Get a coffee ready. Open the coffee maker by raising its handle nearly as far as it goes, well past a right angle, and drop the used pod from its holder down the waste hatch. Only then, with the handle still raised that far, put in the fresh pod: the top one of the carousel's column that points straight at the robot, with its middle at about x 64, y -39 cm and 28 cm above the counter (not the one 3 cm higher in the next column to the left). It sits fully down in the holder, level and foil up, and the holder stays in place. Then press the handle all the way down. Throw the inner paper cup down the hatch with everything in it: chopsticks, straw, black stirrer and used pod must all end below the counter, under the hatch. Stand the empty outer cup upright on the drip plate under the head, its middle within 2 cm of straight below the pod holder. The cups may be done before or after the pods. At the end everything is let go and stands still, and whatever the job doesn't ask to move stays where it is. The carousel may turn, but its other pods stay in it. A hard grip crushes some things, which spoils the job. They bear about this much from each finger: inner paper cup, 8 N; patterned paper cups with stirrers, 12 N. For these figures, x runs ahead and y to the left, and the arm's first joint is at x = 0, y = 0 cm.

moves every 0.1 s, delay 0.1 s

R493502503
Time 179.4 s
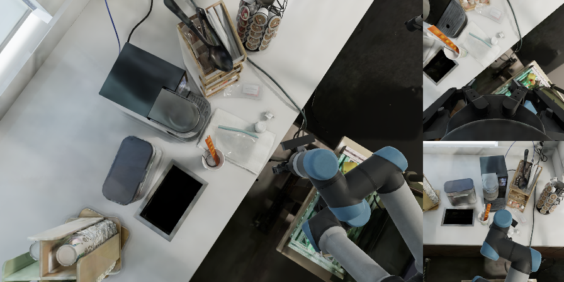C585 R563782255498600501596502527085

R473509511500496500500
R444521518500493499500
R417536520499489499500
R399550512499488499500
R392560500499488499500
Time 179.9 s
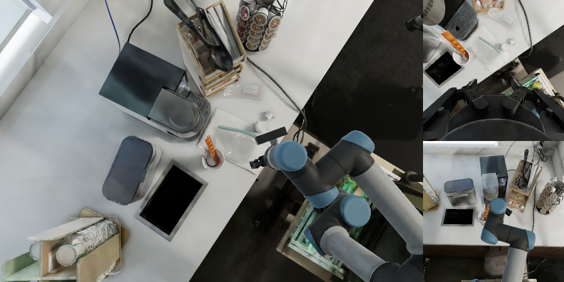C585 R542790261499600501593501536085

R398564486500489499500
R416559480500491499500
R446542482500493499500
R476521490499497499500
R495506496
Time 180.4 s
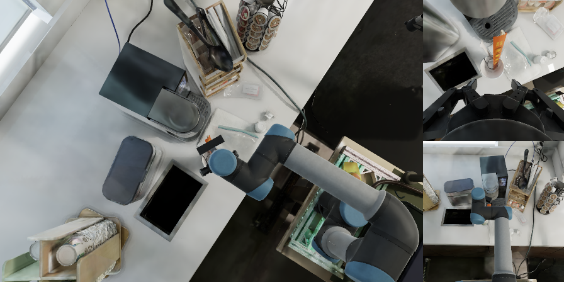C585 R505814256499600500587500549085

hold
hold
hold
R500501499500500500460
R500501500500500500460
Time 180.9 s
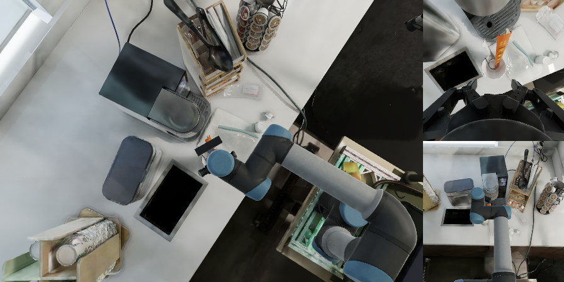C585 R504814255500600500587500549084

R500501500500500500461
R500501500500500499476
R500500500500500500491
hold
hold
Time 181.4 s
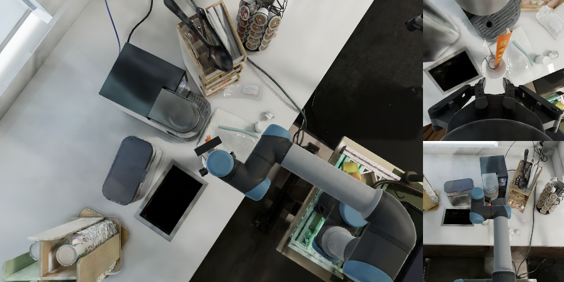C585 R504815255500600500587500549044

hold
hold
R497516506500499500500
R491548517500497500500
R489561521500496500500
R494542514500497500500
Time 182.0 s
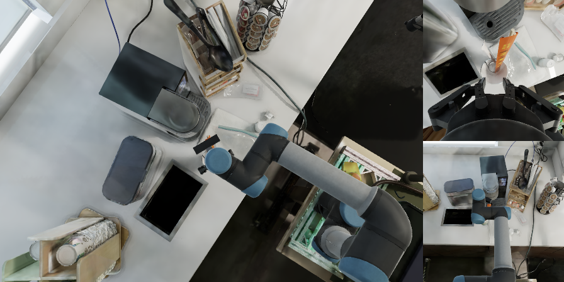C585 R502824258500600500586500551044

R499513504
R501502500
hold
hold
R500501501500500499522
R500501501500500499522
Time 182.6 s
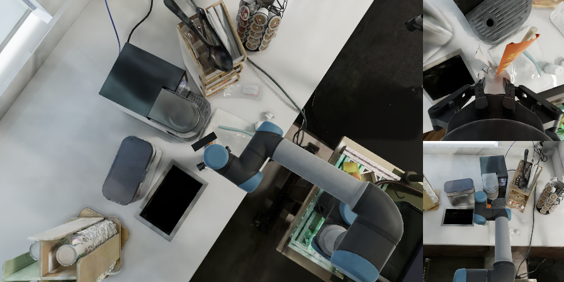C585 R501831260500600500585500553045

R500500500500500500521
R500500499500500500508
hold
hold
hold
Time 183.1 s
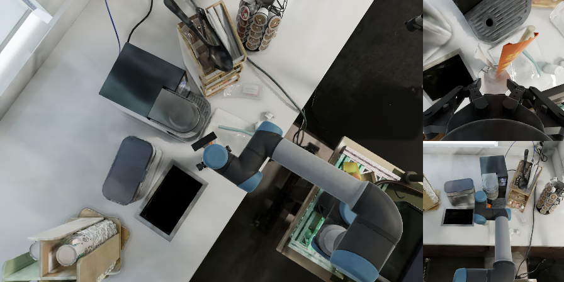C585 R501831260500600500585500553066

hold
hold
R500494500
R500488500
R499469499500508500500
R498453499500516501500
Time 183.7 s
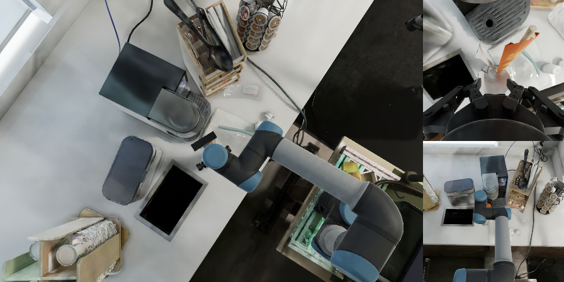C585 R501828260501600500586500552066

R498442499500522501500
R498442499500522501500
R496443496501522500500
R493444493501522500500
R484448485501522500500
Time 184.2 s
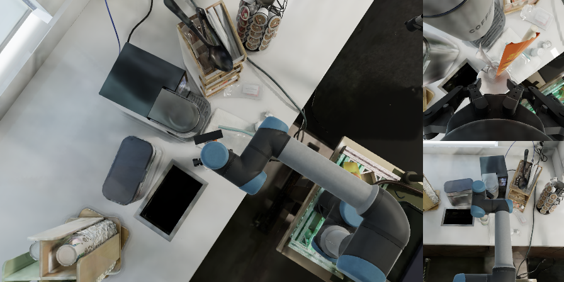C585 R500805259501600499598500522066

R476452479500522501500
R481471483500514501500
R492488492500505500500
hold
hold
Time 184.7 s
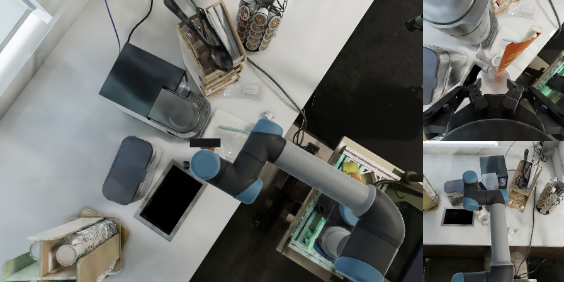C585 R494790254500600500600500500066

hold
hold
R493503496500501500500
R474512484500503500500
R449526466500505500500
R429539446500507500500
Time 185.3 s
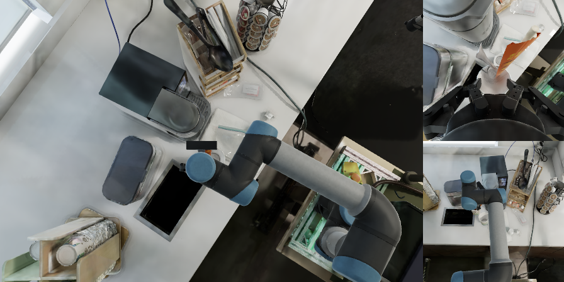C585 R488793250500600500600500498066

R421550430500508500500
R423555419500508500500
R433556416500508501500
R448548425500507501500
R468533448500505500500
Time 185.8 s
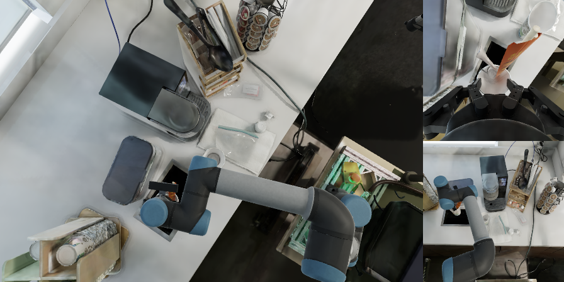C585 R456815217500600500599500486066

R485516476
R496505494
hold
hold
hold
R500501501500500500476
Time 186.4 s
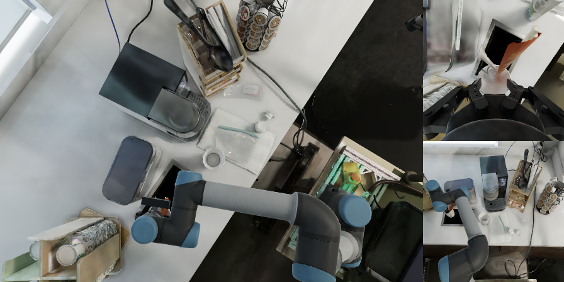C585 R451821208500600500598500483066

R500500501500500500476
R500500501500500500478
R500500500500500500493
hold
hold
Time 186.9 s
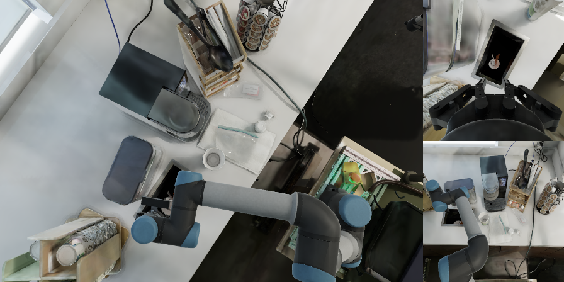C585 R450821208500600500598500483042

hold
hold
hold
hold
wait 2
R500500500500500500540
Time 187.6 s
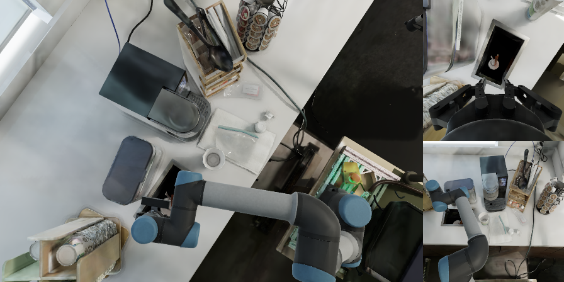C585 R450821208500600500598500483042

R500500500500500500540
R500500500500500500540
R500500500500500500529
R500500500500500500518
R500500500500500500506
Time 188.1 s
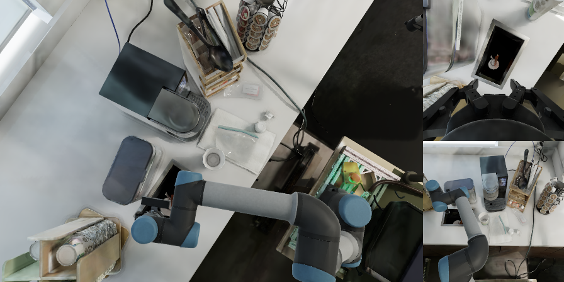C585 R450821208500600500598500483082

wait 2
R500501501
R499504503502499501500
R498510507504497502500
R497515511507495503500
R497518514509493504500
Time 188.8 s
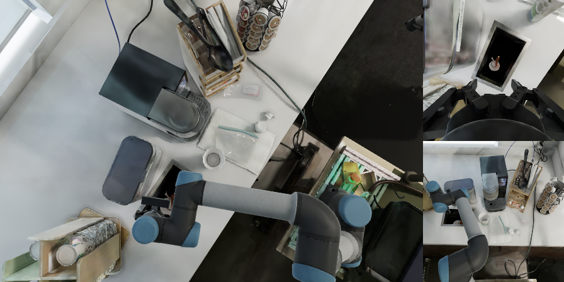C585 R450825210498600504599502486085

R497521516511492505500
R498522519513491506500
R500523520514490506500
R502522522516490506500
R506521522518490505500
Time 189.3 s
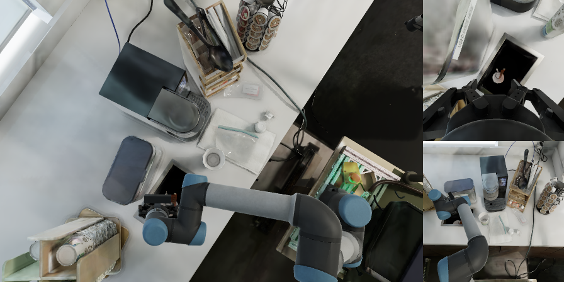C585 R449836218490597521599510499085

R509518523519490506500
R514516523520490505500
R519513523520490505500
R524510521521492504500
R529506520521493504500
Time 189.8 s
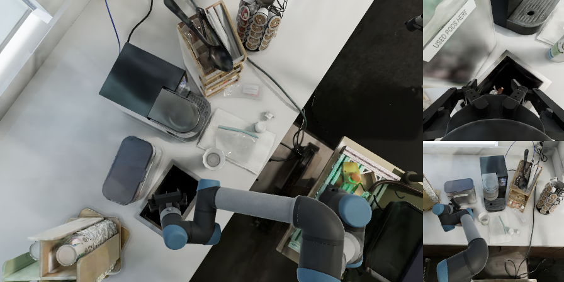C585 R456847230477584549597515520085

R534502518521494503500
R539498517521495503500
R543494515520496502500
R547491514519498502500
R549489512518499501500
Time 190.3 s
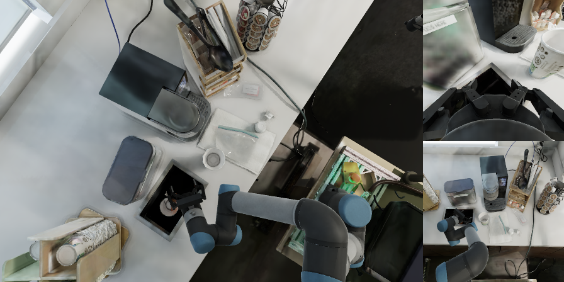C585 R472848238471566569595511530085

R549487510517500501500
R548486508516500500500
R547485506514501500500
R543486504512501500500
R538486503510502501500
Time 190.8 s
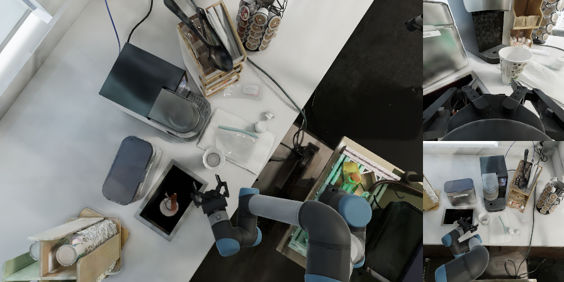C585 R494844243471546584595503531085

R531488502508501501500
R524490501505501501500
R514493500503500500500
R506494500
R501495499
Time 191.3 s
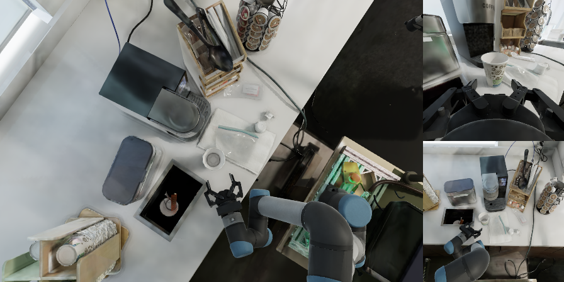C585 R506841244473538588596500530085

R500497499
R499497499
R499497499
R499497499
R500498500
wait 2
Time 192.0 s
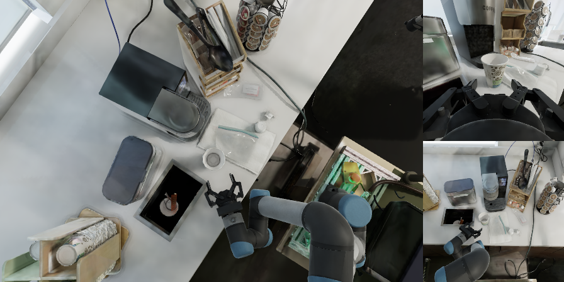C585 R506840244472538588595500530085

hold
hold
R495505512
R487516538
R482525563
R486524560
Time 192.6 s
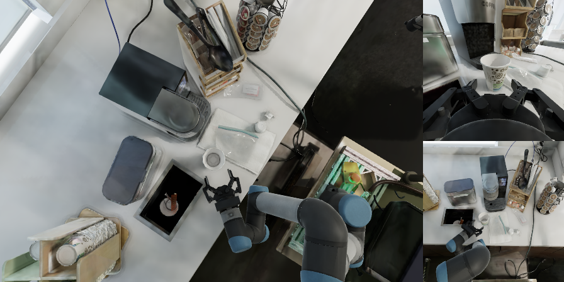C585 R503843251472538588595500530085

R494514534
R499506510
R501503501
R501503501
R501503501
R500502501
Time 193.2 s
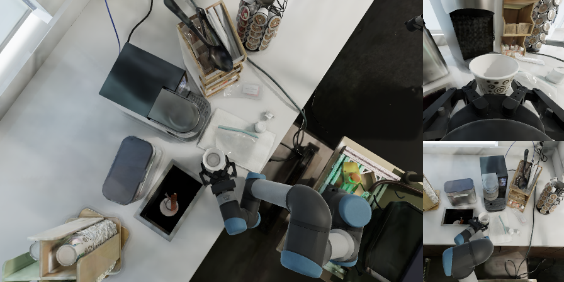C585 R501847263472538588595500530085

hold
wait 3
R500500500500500500492
R500499500500500500492
R500491500500500500493
R500483500
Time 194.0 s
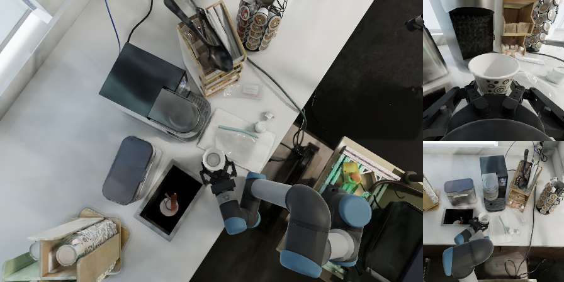C585 R501848263472538588595500530077

R500471500
R500464500
R501459500
R501458500
R500472500
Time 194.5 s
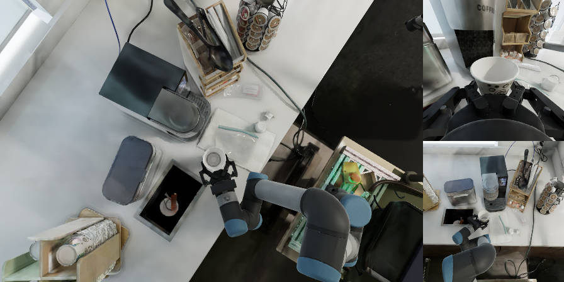C585 R501835263473538588595499530077

R500486500
R500497500
R500497500
R500497500
R500497500
R500498500
hold
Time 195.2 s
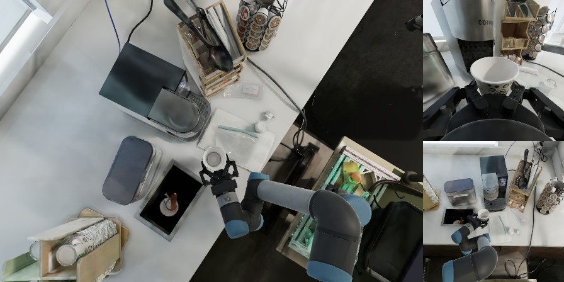C585 R501830263472538588595500530077

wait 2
R493501506499499500500
R475505524498496500500
R455508547497491500500
R442510567498487500500
R442508575500486500500
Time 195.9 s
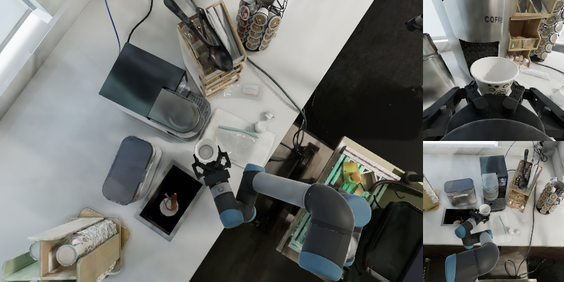C585 R490831274466540585593501537077

R452506571503487500500
R470504550503491500500
R487504524502496500500
R497504506
R500504500
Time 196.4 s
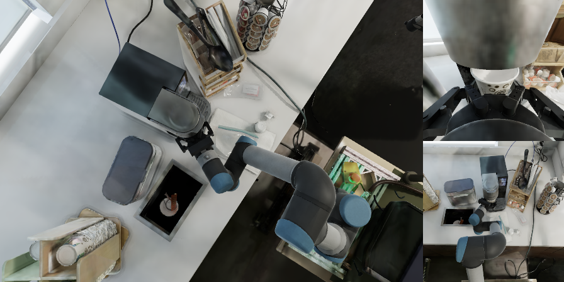C585 R474831297454537580587500550077

R500504500
R500504499
R500503499
hold
hold
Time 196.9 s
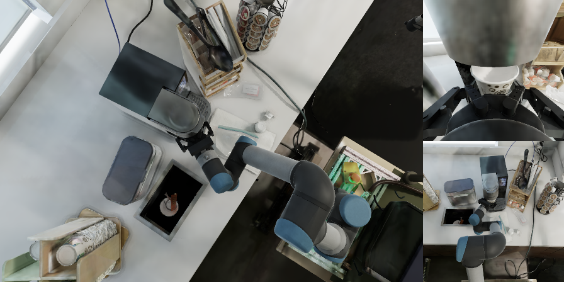C585 R474832297454537581587500550077

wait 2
R500505500
R500514500
R500517500
R500512500
R500504500
hold
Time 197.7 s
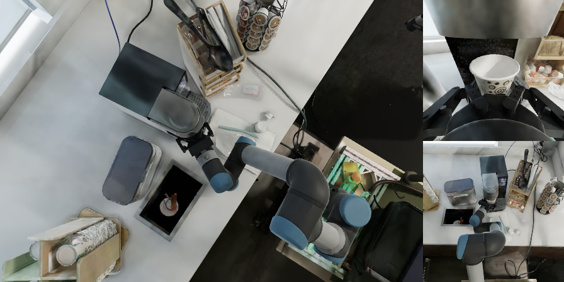C585 R474837297454537581587500550077

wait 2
R500500499500500499508
R501500499500500499508
R505493490500500500507
R510484483
R518471469
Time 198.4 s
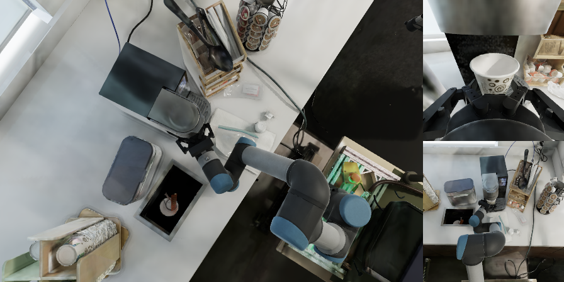C585 R475836295454538580587500550085

R522464461
R526456461499497499500
R527453467499495499500
R528449491497489497500
R527448510496484497500
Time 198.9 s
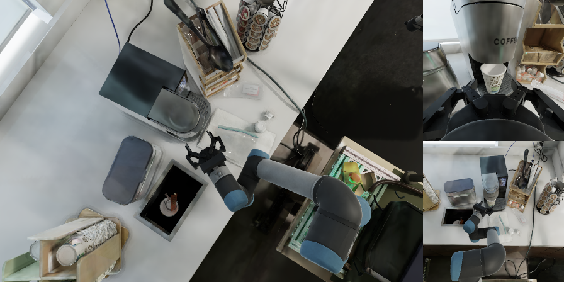C585 R486820280451539578584499553085

R526448527495480495500
R525450530495480496500
R525450533495480495500
R526450533494480495500
R517466521497487497500
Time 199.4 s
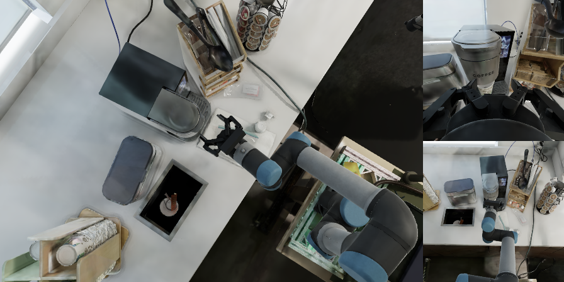C585 R497799292434550556565500576085

R508483509499495499500
R501497501
R501497501
R500497500
R500497500
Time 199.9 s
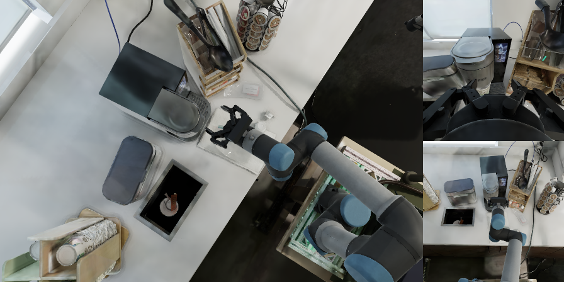C585 R500793295431552550558500581085

R500498500
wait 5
R493490503499499498500
R485480507497499496500
R486475506497498495500
R492479503497498496500
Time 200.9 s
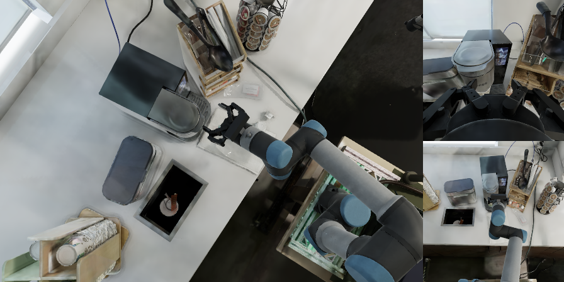C585 R497788297432555548558500582085

R498479501496497495500
R497474502495497494500
R496470504495496492500
R494469505495496492500
R491469506495496492500
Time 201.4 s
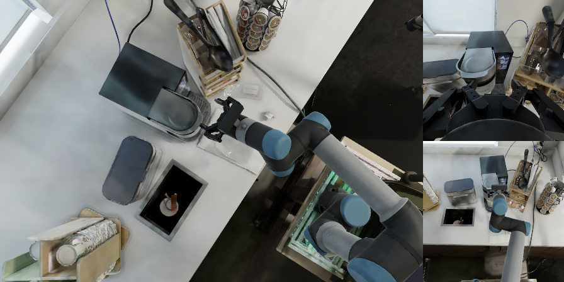C585 R495776298435564541554500584085

R488471507495496492500
R485473496493497489500
R482475484491498485500
R481476474490499483500
R480477475490499482500
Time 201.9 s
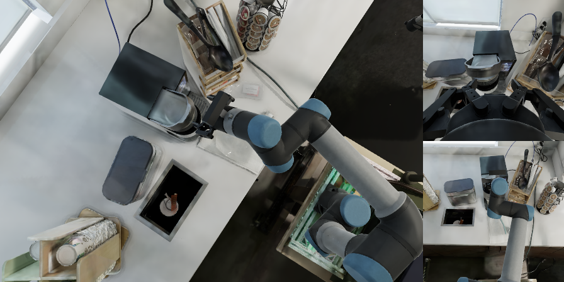C585 R489762295446579530550500587085

R487486484494500489500
R493496494497500495500
R499504501
R499502501
R499503501
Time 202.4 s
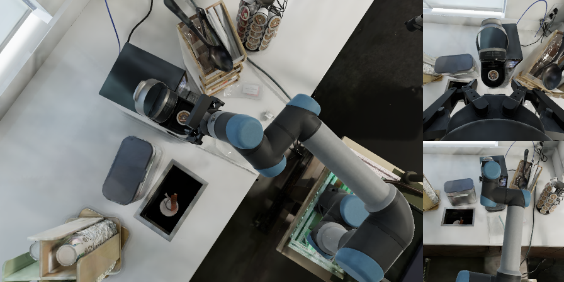C585 R485757290456587524549500587085

R499503501
R499503501
R500502501
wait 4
R492518505
R475556514
R463590519
R468585514
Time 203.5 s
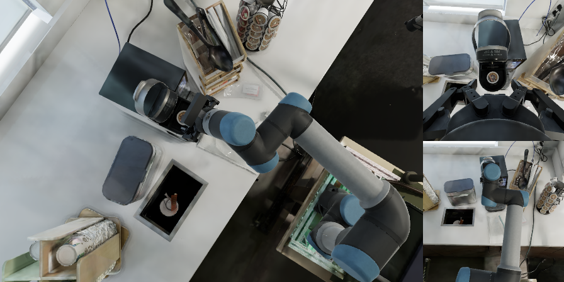C585 R480769293457587524549500587085

R484546505
R496513500
hold
hold
hold
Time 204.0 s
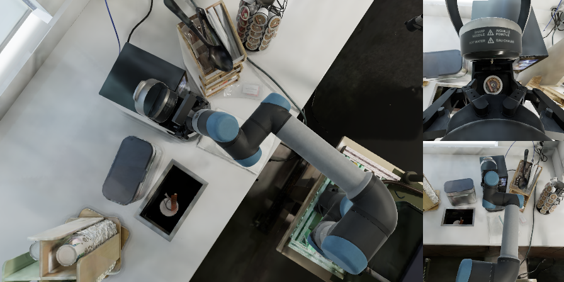C585 R474786296457587524549500587085

hold
hold
hold
hold
R499499499500500500460
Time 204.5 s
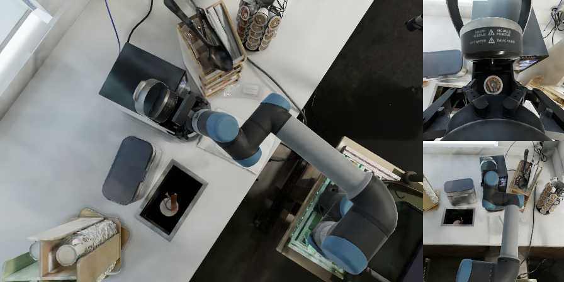C585 R474786296457587524549500587085

R500499499500500500460
R500499500500500500460
R500500500500500500462
R500500500500500500477
R500500500500500500484
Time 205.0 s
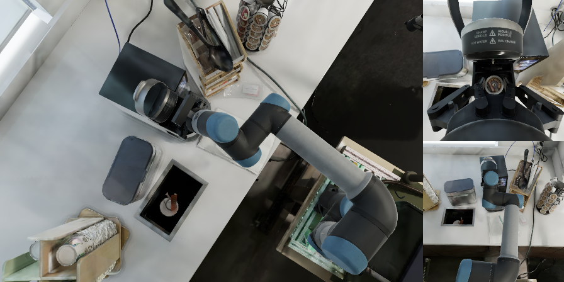C585 R474786295457587524549500587046

R500500500500500500484
R500493500500500500484
R500486500
R500468499
R501454498
R502448483
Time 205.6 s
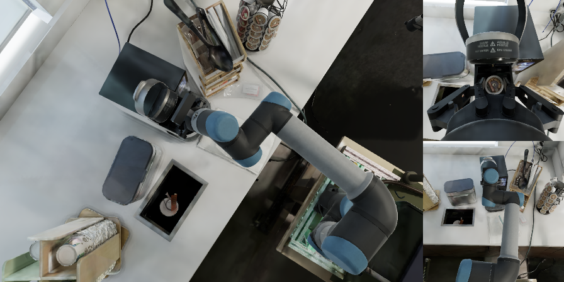C585 R474779295457587524549501587046

R503452468
R504456456
R505456455
R503471471
R502486487
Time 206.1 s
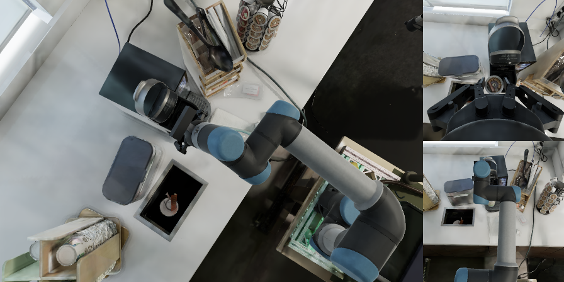C585 R475760281457587524549500587046

R500497499
R500498499
R500498500
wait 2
R498504497
R491519490500499500490
R483542478500497500490
R476564465500495500490
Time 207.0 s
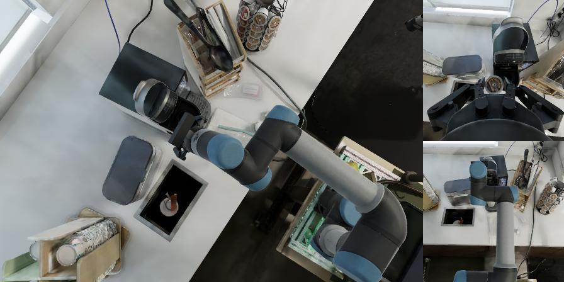C585 R474762277456587524549500587046

R476582453500493500490
R479592443500492500490
R488597436500492500490
R496595433500492499490
R505588434500493499490
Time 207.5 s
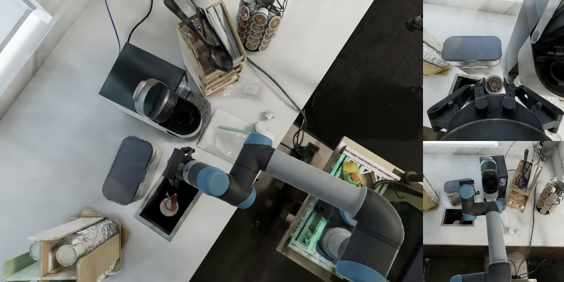C585 R465798254453586519539500592046

R511575441500493499490
R513559453500495500490
R510538471500497499490
R505519487
R502507496
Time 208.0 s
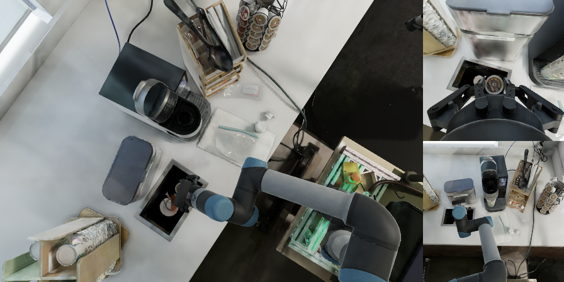C585 R469824232452586516531500595046

R501505499
R501504499
R501504499
R500503500
R500502500
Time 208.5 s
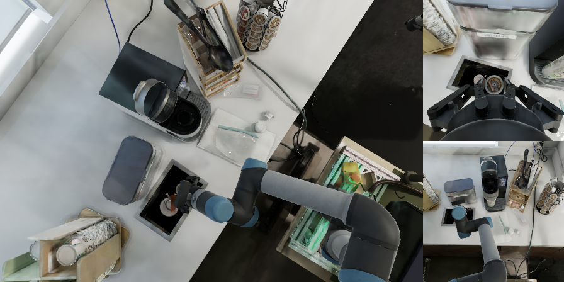C585 R470825232453587516531500595046

hold
hold
hold
R500500500499500500514
R500500500499500500506
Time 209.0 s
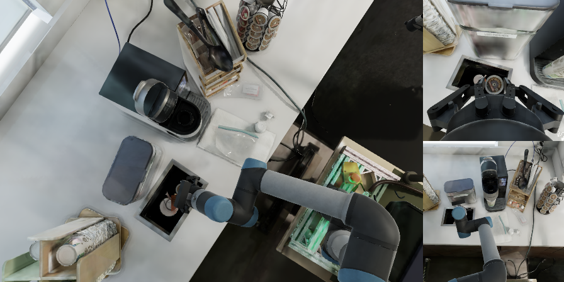C585 R470826232453587516531500595046

R500500500500500500506
hold
hold
hold
hold
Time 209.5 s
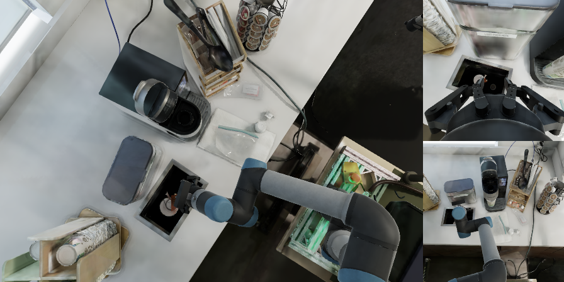C585 R470826232453587516531500595052

hold
hold
R515485509502503505510
R531470518504505509510
R543457525506508512510
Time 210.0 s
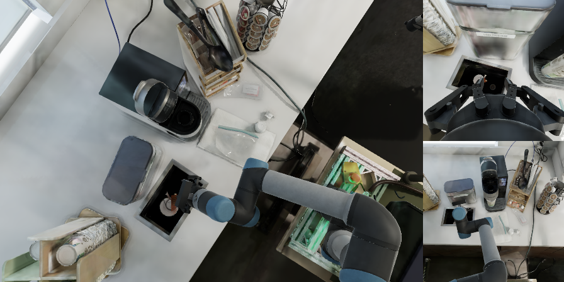C585 R472823233451585517533500595057

R543456526506508512500
R542456526506509512500
R543456526506508512500
R543456525507508512500
R544456525507508512500
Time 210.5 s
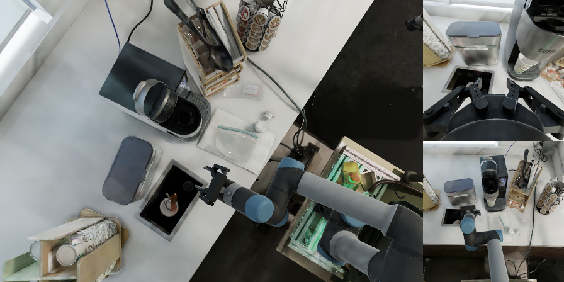C585 R492804245439573532544498590062

R543456525507508513500
R543456526506508513500
R543456525506508512500
R543456525506509512500
R528472515504506508500
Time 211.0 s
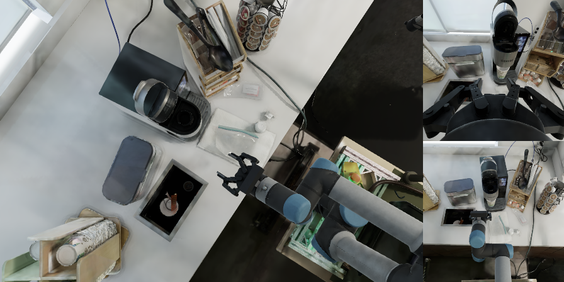C585 R511785256432556546556500583062

R513488507502502504500
hold
hold
hold
hold
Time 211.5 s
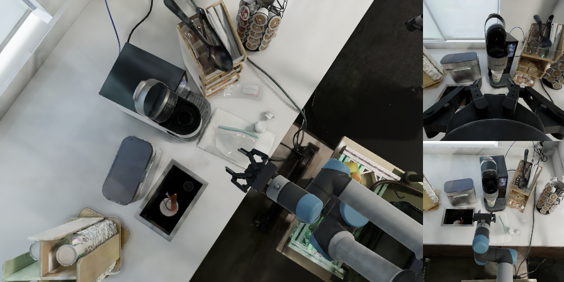C585 R516780259430552550558500581062

R500499507500501501500
R498497527501504503500
R498495557502508505500
R502494588504511508500
R513494612506513510500
R527496627508515511500
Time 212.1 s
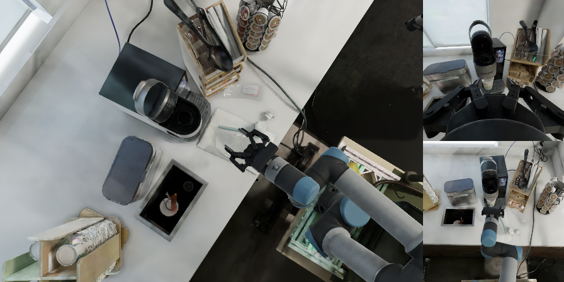C585 R516778281432545558566502575062

R545498635509516510500
R561502633510516509500
R575505624511516507500
R581508607511515505500
R579509586510512503500
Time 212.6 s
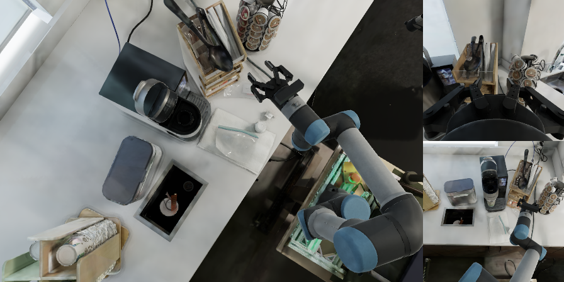C585 R540779339444525579582503557062

R567509563508509502500
R544506538506506501500
R520503517503503500500
R505501505
hold
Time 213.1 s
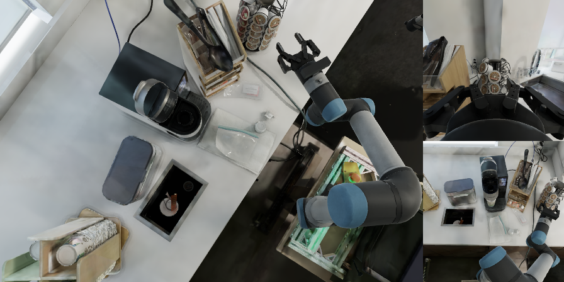C585 R563782360453516587588500547062

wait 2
R495501512502500501500
R484505535506499504500
R474512554510498506500
R474516549510498506500
R485511525505499503500
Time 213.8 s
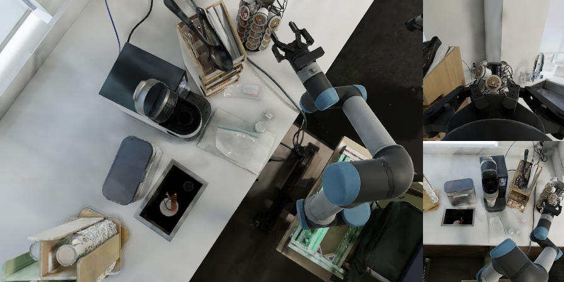C585 R557784373452506587587500548062

R494504506
R498500499
R498500499
R498500499
hold
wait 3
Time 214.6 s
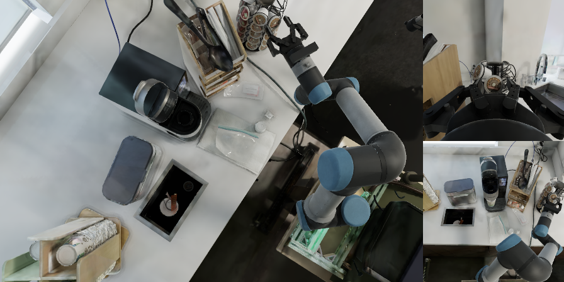C585 R554786377451503587587500549062

R500500499500500500468
R499500499500500500468
R499500499500500500469
R500500499500500500484
R500500500500500500484
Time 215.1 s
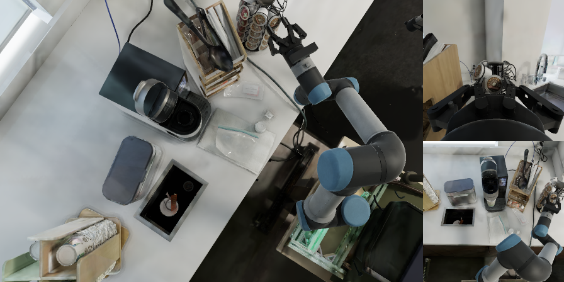C585 R554786377451503587587500549047

R500499500500500500484
R503497495
R506494491
R506494491
R506494491
R507493490
R509491487
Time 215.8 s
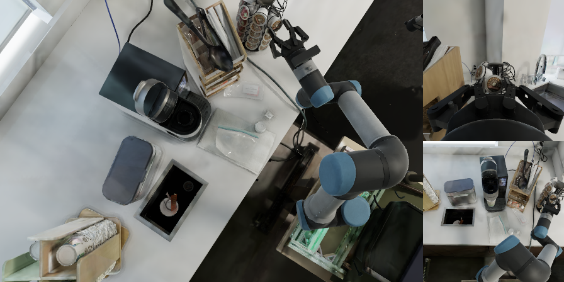C585 R556784373451503587587500549047

R509491488
R507493490
R509486483498500499490
R511479475496499497490
R509471470490497493490
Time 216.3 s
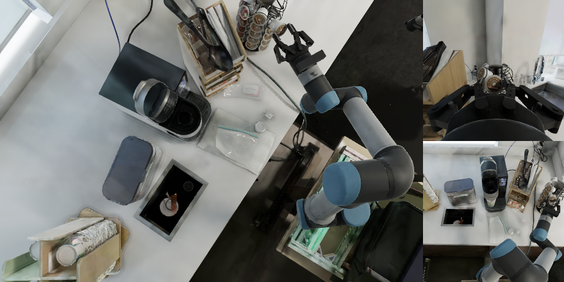C585 R559780367451505587587501549047

R504469473487496490490
R500467475484495489490
R500468476484495489490
R499467476484495489490
R500467476484495488490
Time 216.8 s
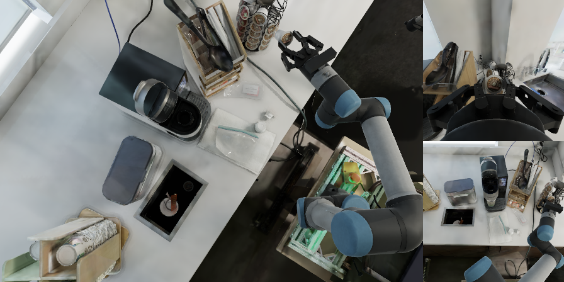C585 R560767355447532579583500555047

R499466476485496488490
R499466475484495488490
R498466475485495489490
R499466475484495489490
R499478484491497493490
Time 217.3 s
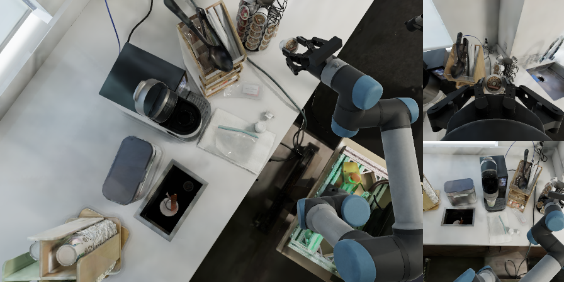C585 R559753344451560563579500562047

R500489492496499496490
hold
R500498500
hold
R499498500
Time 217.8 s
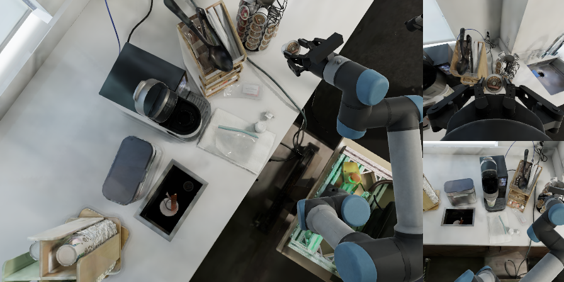C585 R559749341453566558578500563047

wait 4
R494501499499499500490
R476504496497496499490
R449509490494493498490
R422515482491490495490
R402520471489489493490
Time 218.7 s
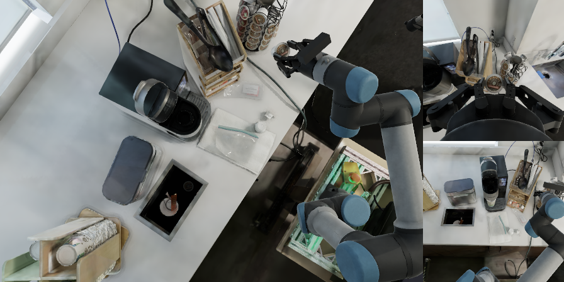C585 R548750339451569553574501567047

R390524458488487490490
R385527444489486489490
R387530432491485488490
R397530426493486488490
R413528427495488489490
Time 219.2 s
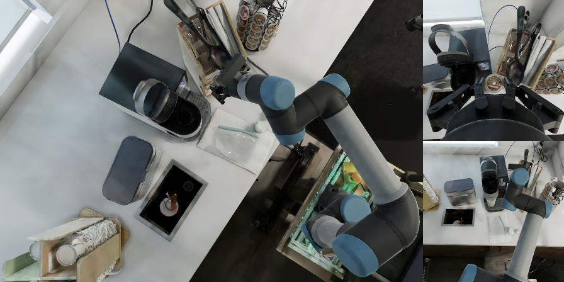C585 R499761315454583531558502581047

R434522438496491491490
R459516458498494494490
R482509482499498497490
R496505496
R500502501
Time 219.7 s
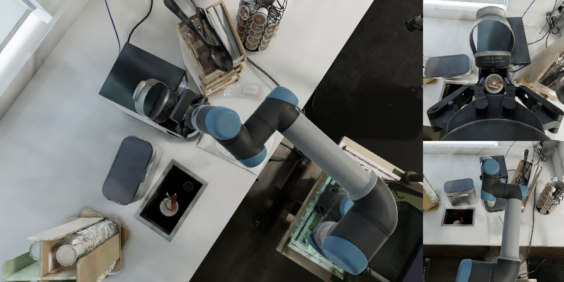C585 R476767294460589523549500587047

R500503500
R500503500
R500503500
hold
hold
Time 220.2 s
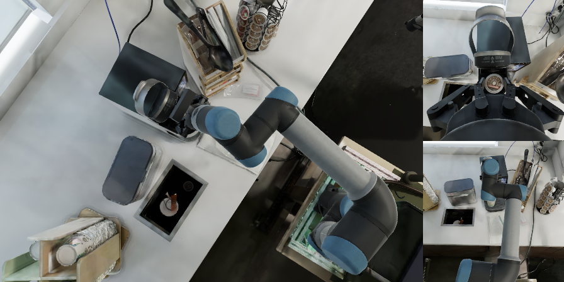C585 R476768295460589523550500587047

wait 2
R498518501
R497551502
R498564501
R499542500
R500512499
hold
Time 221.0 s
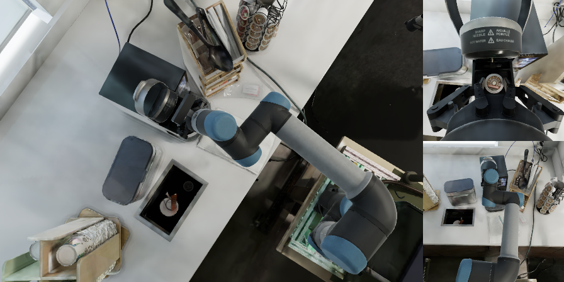C585 R475785295461589522550500587047

hold
hold
hold
R500499500500500500538
R500499500500500500538
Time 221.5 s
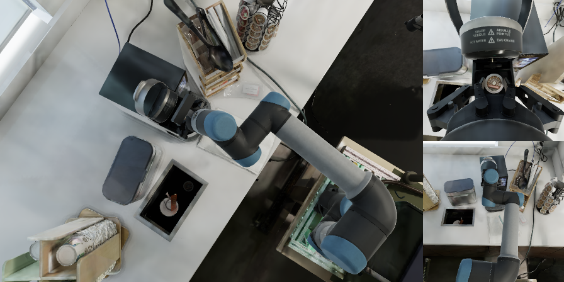C585 R475785295461589522550500587047

R500499500500500500538
R500500500500500500528
R500500500500500500516
R500500500500500500505
hold
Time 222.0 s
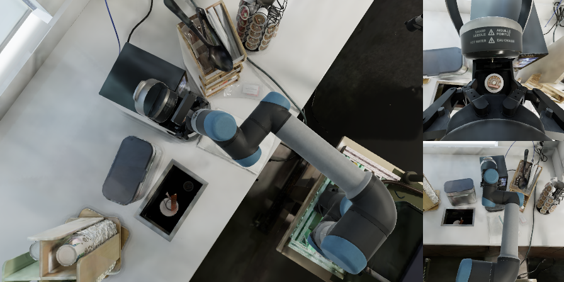C585 R475785295461589522550500587085

hold
R505477498502500503500
R510454496503500505500
R511435501505500509500
R509434508506500511500
R493437516507500511500
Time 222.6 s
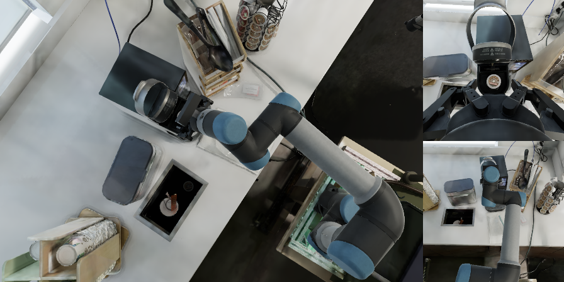C585 R478770294454585526550500587085

R480440520506500510500
R467445525504500507500
R465450526502500505500
R472469522
R481487516
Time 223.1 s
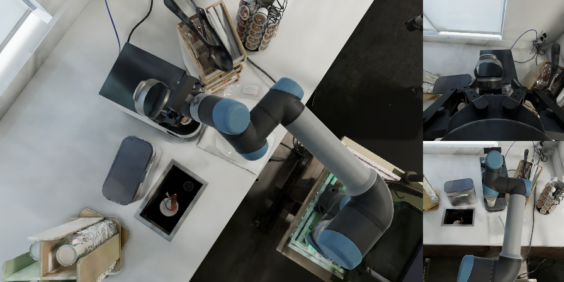C585 R467744304444577532550500587085

R488501513
R488501513
R488500513
R489500513
R489501514
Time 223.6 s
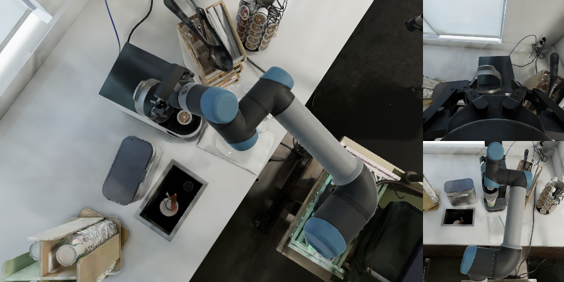C585 R461742309444576532550500587085

R489501514
R492501510
R492503510
R491505510
R488505513
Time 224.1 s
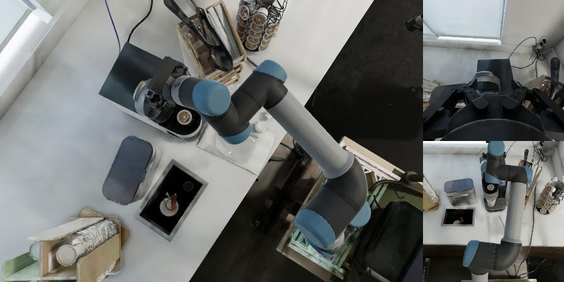C585 R457742313444576532549501587085

R488505512
R487505512
R487505512
R487505512
R487505512
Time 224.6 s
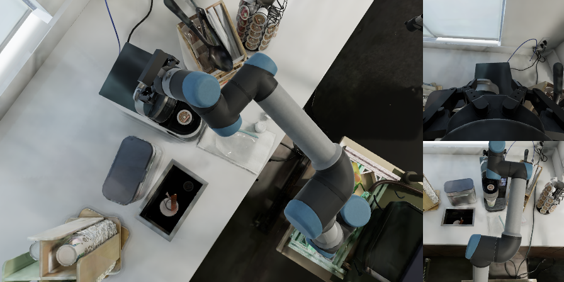C585 R451743318444576532550501587085

R491505508
R492508506
R492512505
R490515507
R490515507
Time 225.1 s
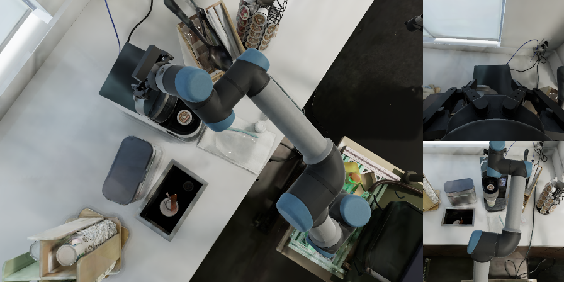C585 R447745321444577532550501587085

R490515506
R490515506
R490515506
R490515507
R493512505
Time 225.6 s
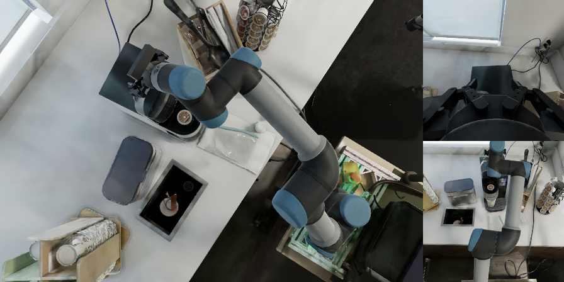C585 R443751324444577531550501587085

R501504500
R508498496
R513494494
R514493494
R515493494
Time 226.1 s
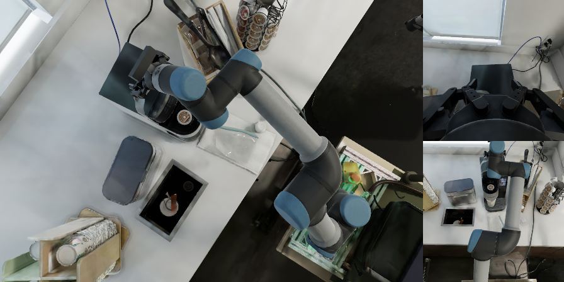C585 R445752323444577531550501587085

R515493494
R515492494
R515492494
R511494496
R512495496
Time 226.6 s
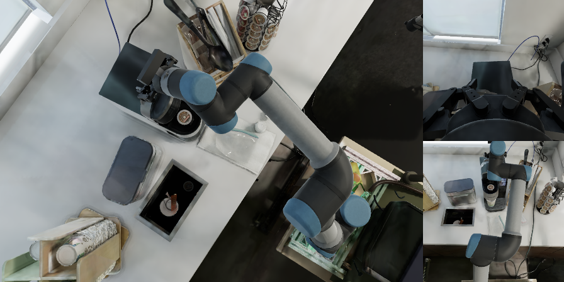C585 R451749320444577531550501587085

R514496495
R517496494
R517496494
R516496494
R517496494
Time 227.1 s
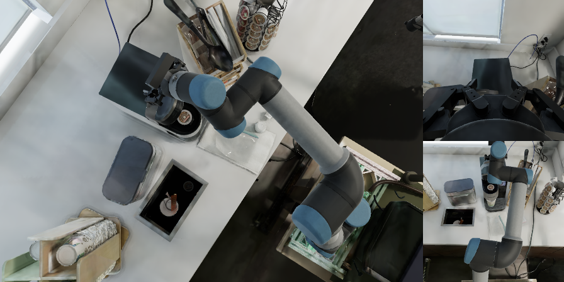C585 R456748317444577531550501587085

R517496494
R517496494
R512496496
R512498496
R513500496
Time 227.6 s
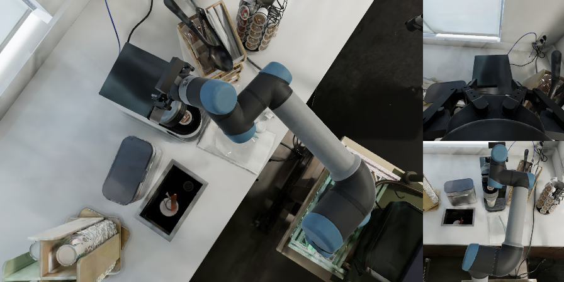C585 R462747314444577531549501587085

R517502494
R517502494
R517503494
R517503494
R517503494
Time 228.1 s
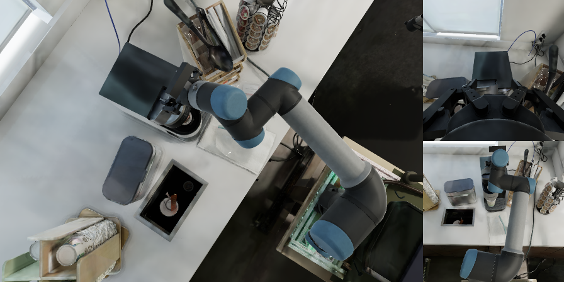C585 R468748311444577531549501587085

R517503494
R511501497
R511502497501500501500
R511504497
R515507495502500502500
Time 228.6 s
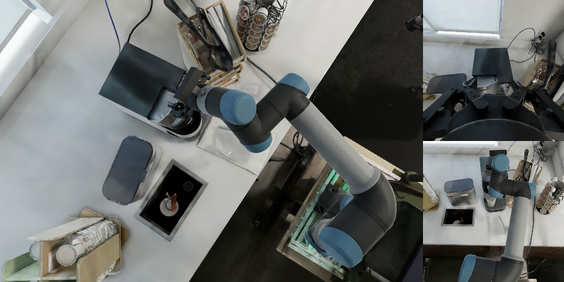C585 R474750308443576532549500587085

R514507495
R515508495502500503500
R515507495501500503500
R515507495502500503500
R514507495
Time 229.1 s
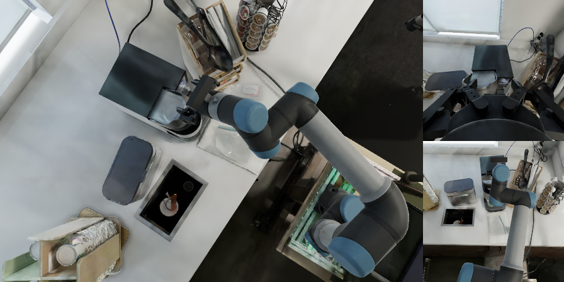C585 R479754305441573533549500587085

R511505497
R510506497501500502500
R509508498502500503500
R511512497502500504500
R511512497502500503500
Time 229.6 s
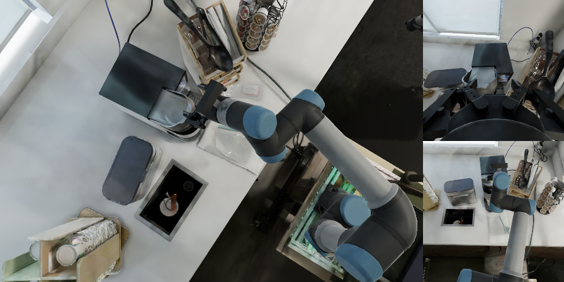C585 R483757303438571535549500587085

R511512496501500503500
R511512496502500503500
R511512497502501503500
R511512497502501503500
R508508498
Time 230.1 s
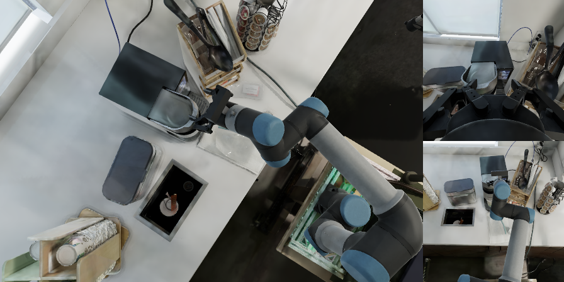C585 R487763301435567537549500587085

R507509499501500502500
R506511499501500502500
R507515499502500503500
R507515499502500503500
R507515499502500503500
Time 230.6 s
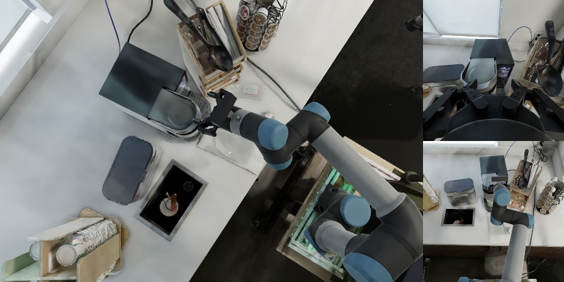C585 R490769300433564538549500587085

R507514499502500503500
R506514498502500503500
R506514499502500503500
R505509499
R504507500
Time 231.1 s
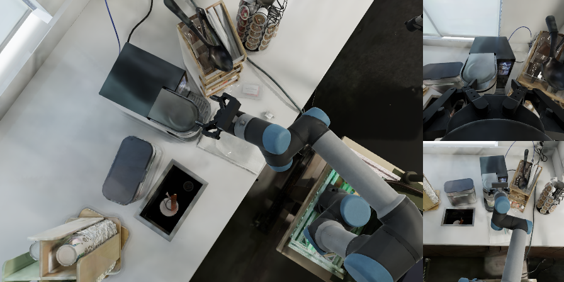C585 R492775299430560539549500587085

R503505500
R502506501
R502506502
R507492499
R513480496
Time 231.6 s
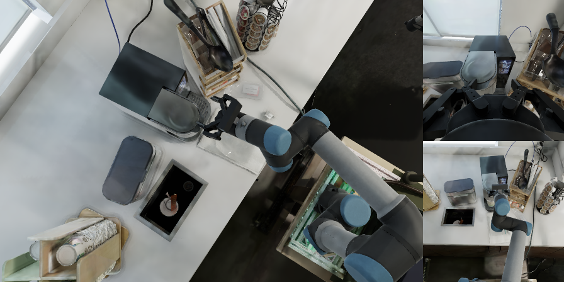C585 R493777299430559540549500587085

R518469493
R518468493
R518466493
R518466493
R512477496
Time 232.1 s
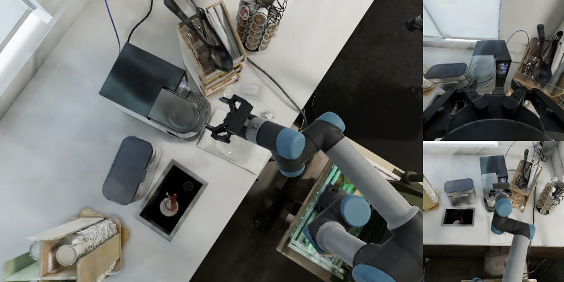C585 R500765295430559539549500587085

R506489499
R501498501
R501499501
R501499501
hold
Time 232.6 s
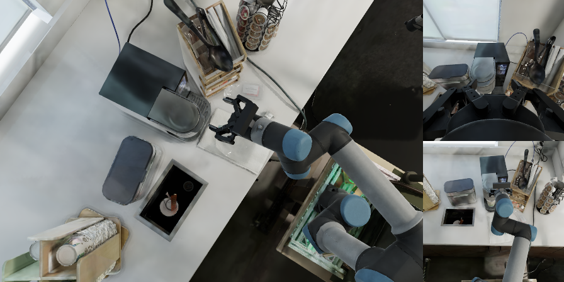C585 R502761294430559539549500587085

hold
hold
hold
hold
hold
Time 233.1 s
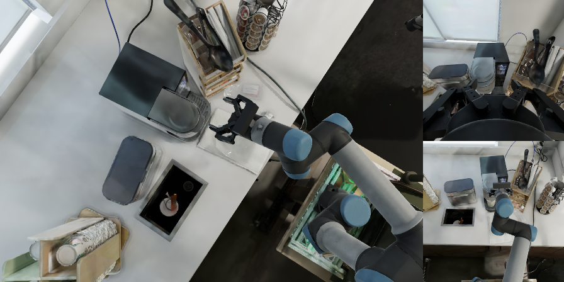C585 R502761294430559540549500587085

hold
hold
hold
hold
hold
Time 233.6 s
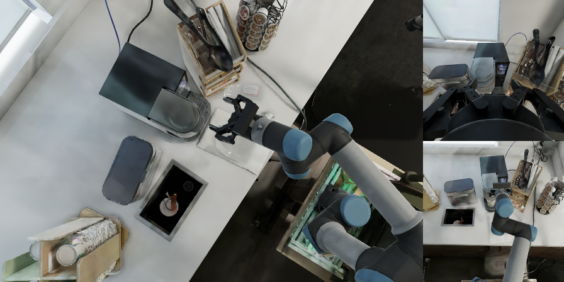C585 R502761294430559540549500587085

done
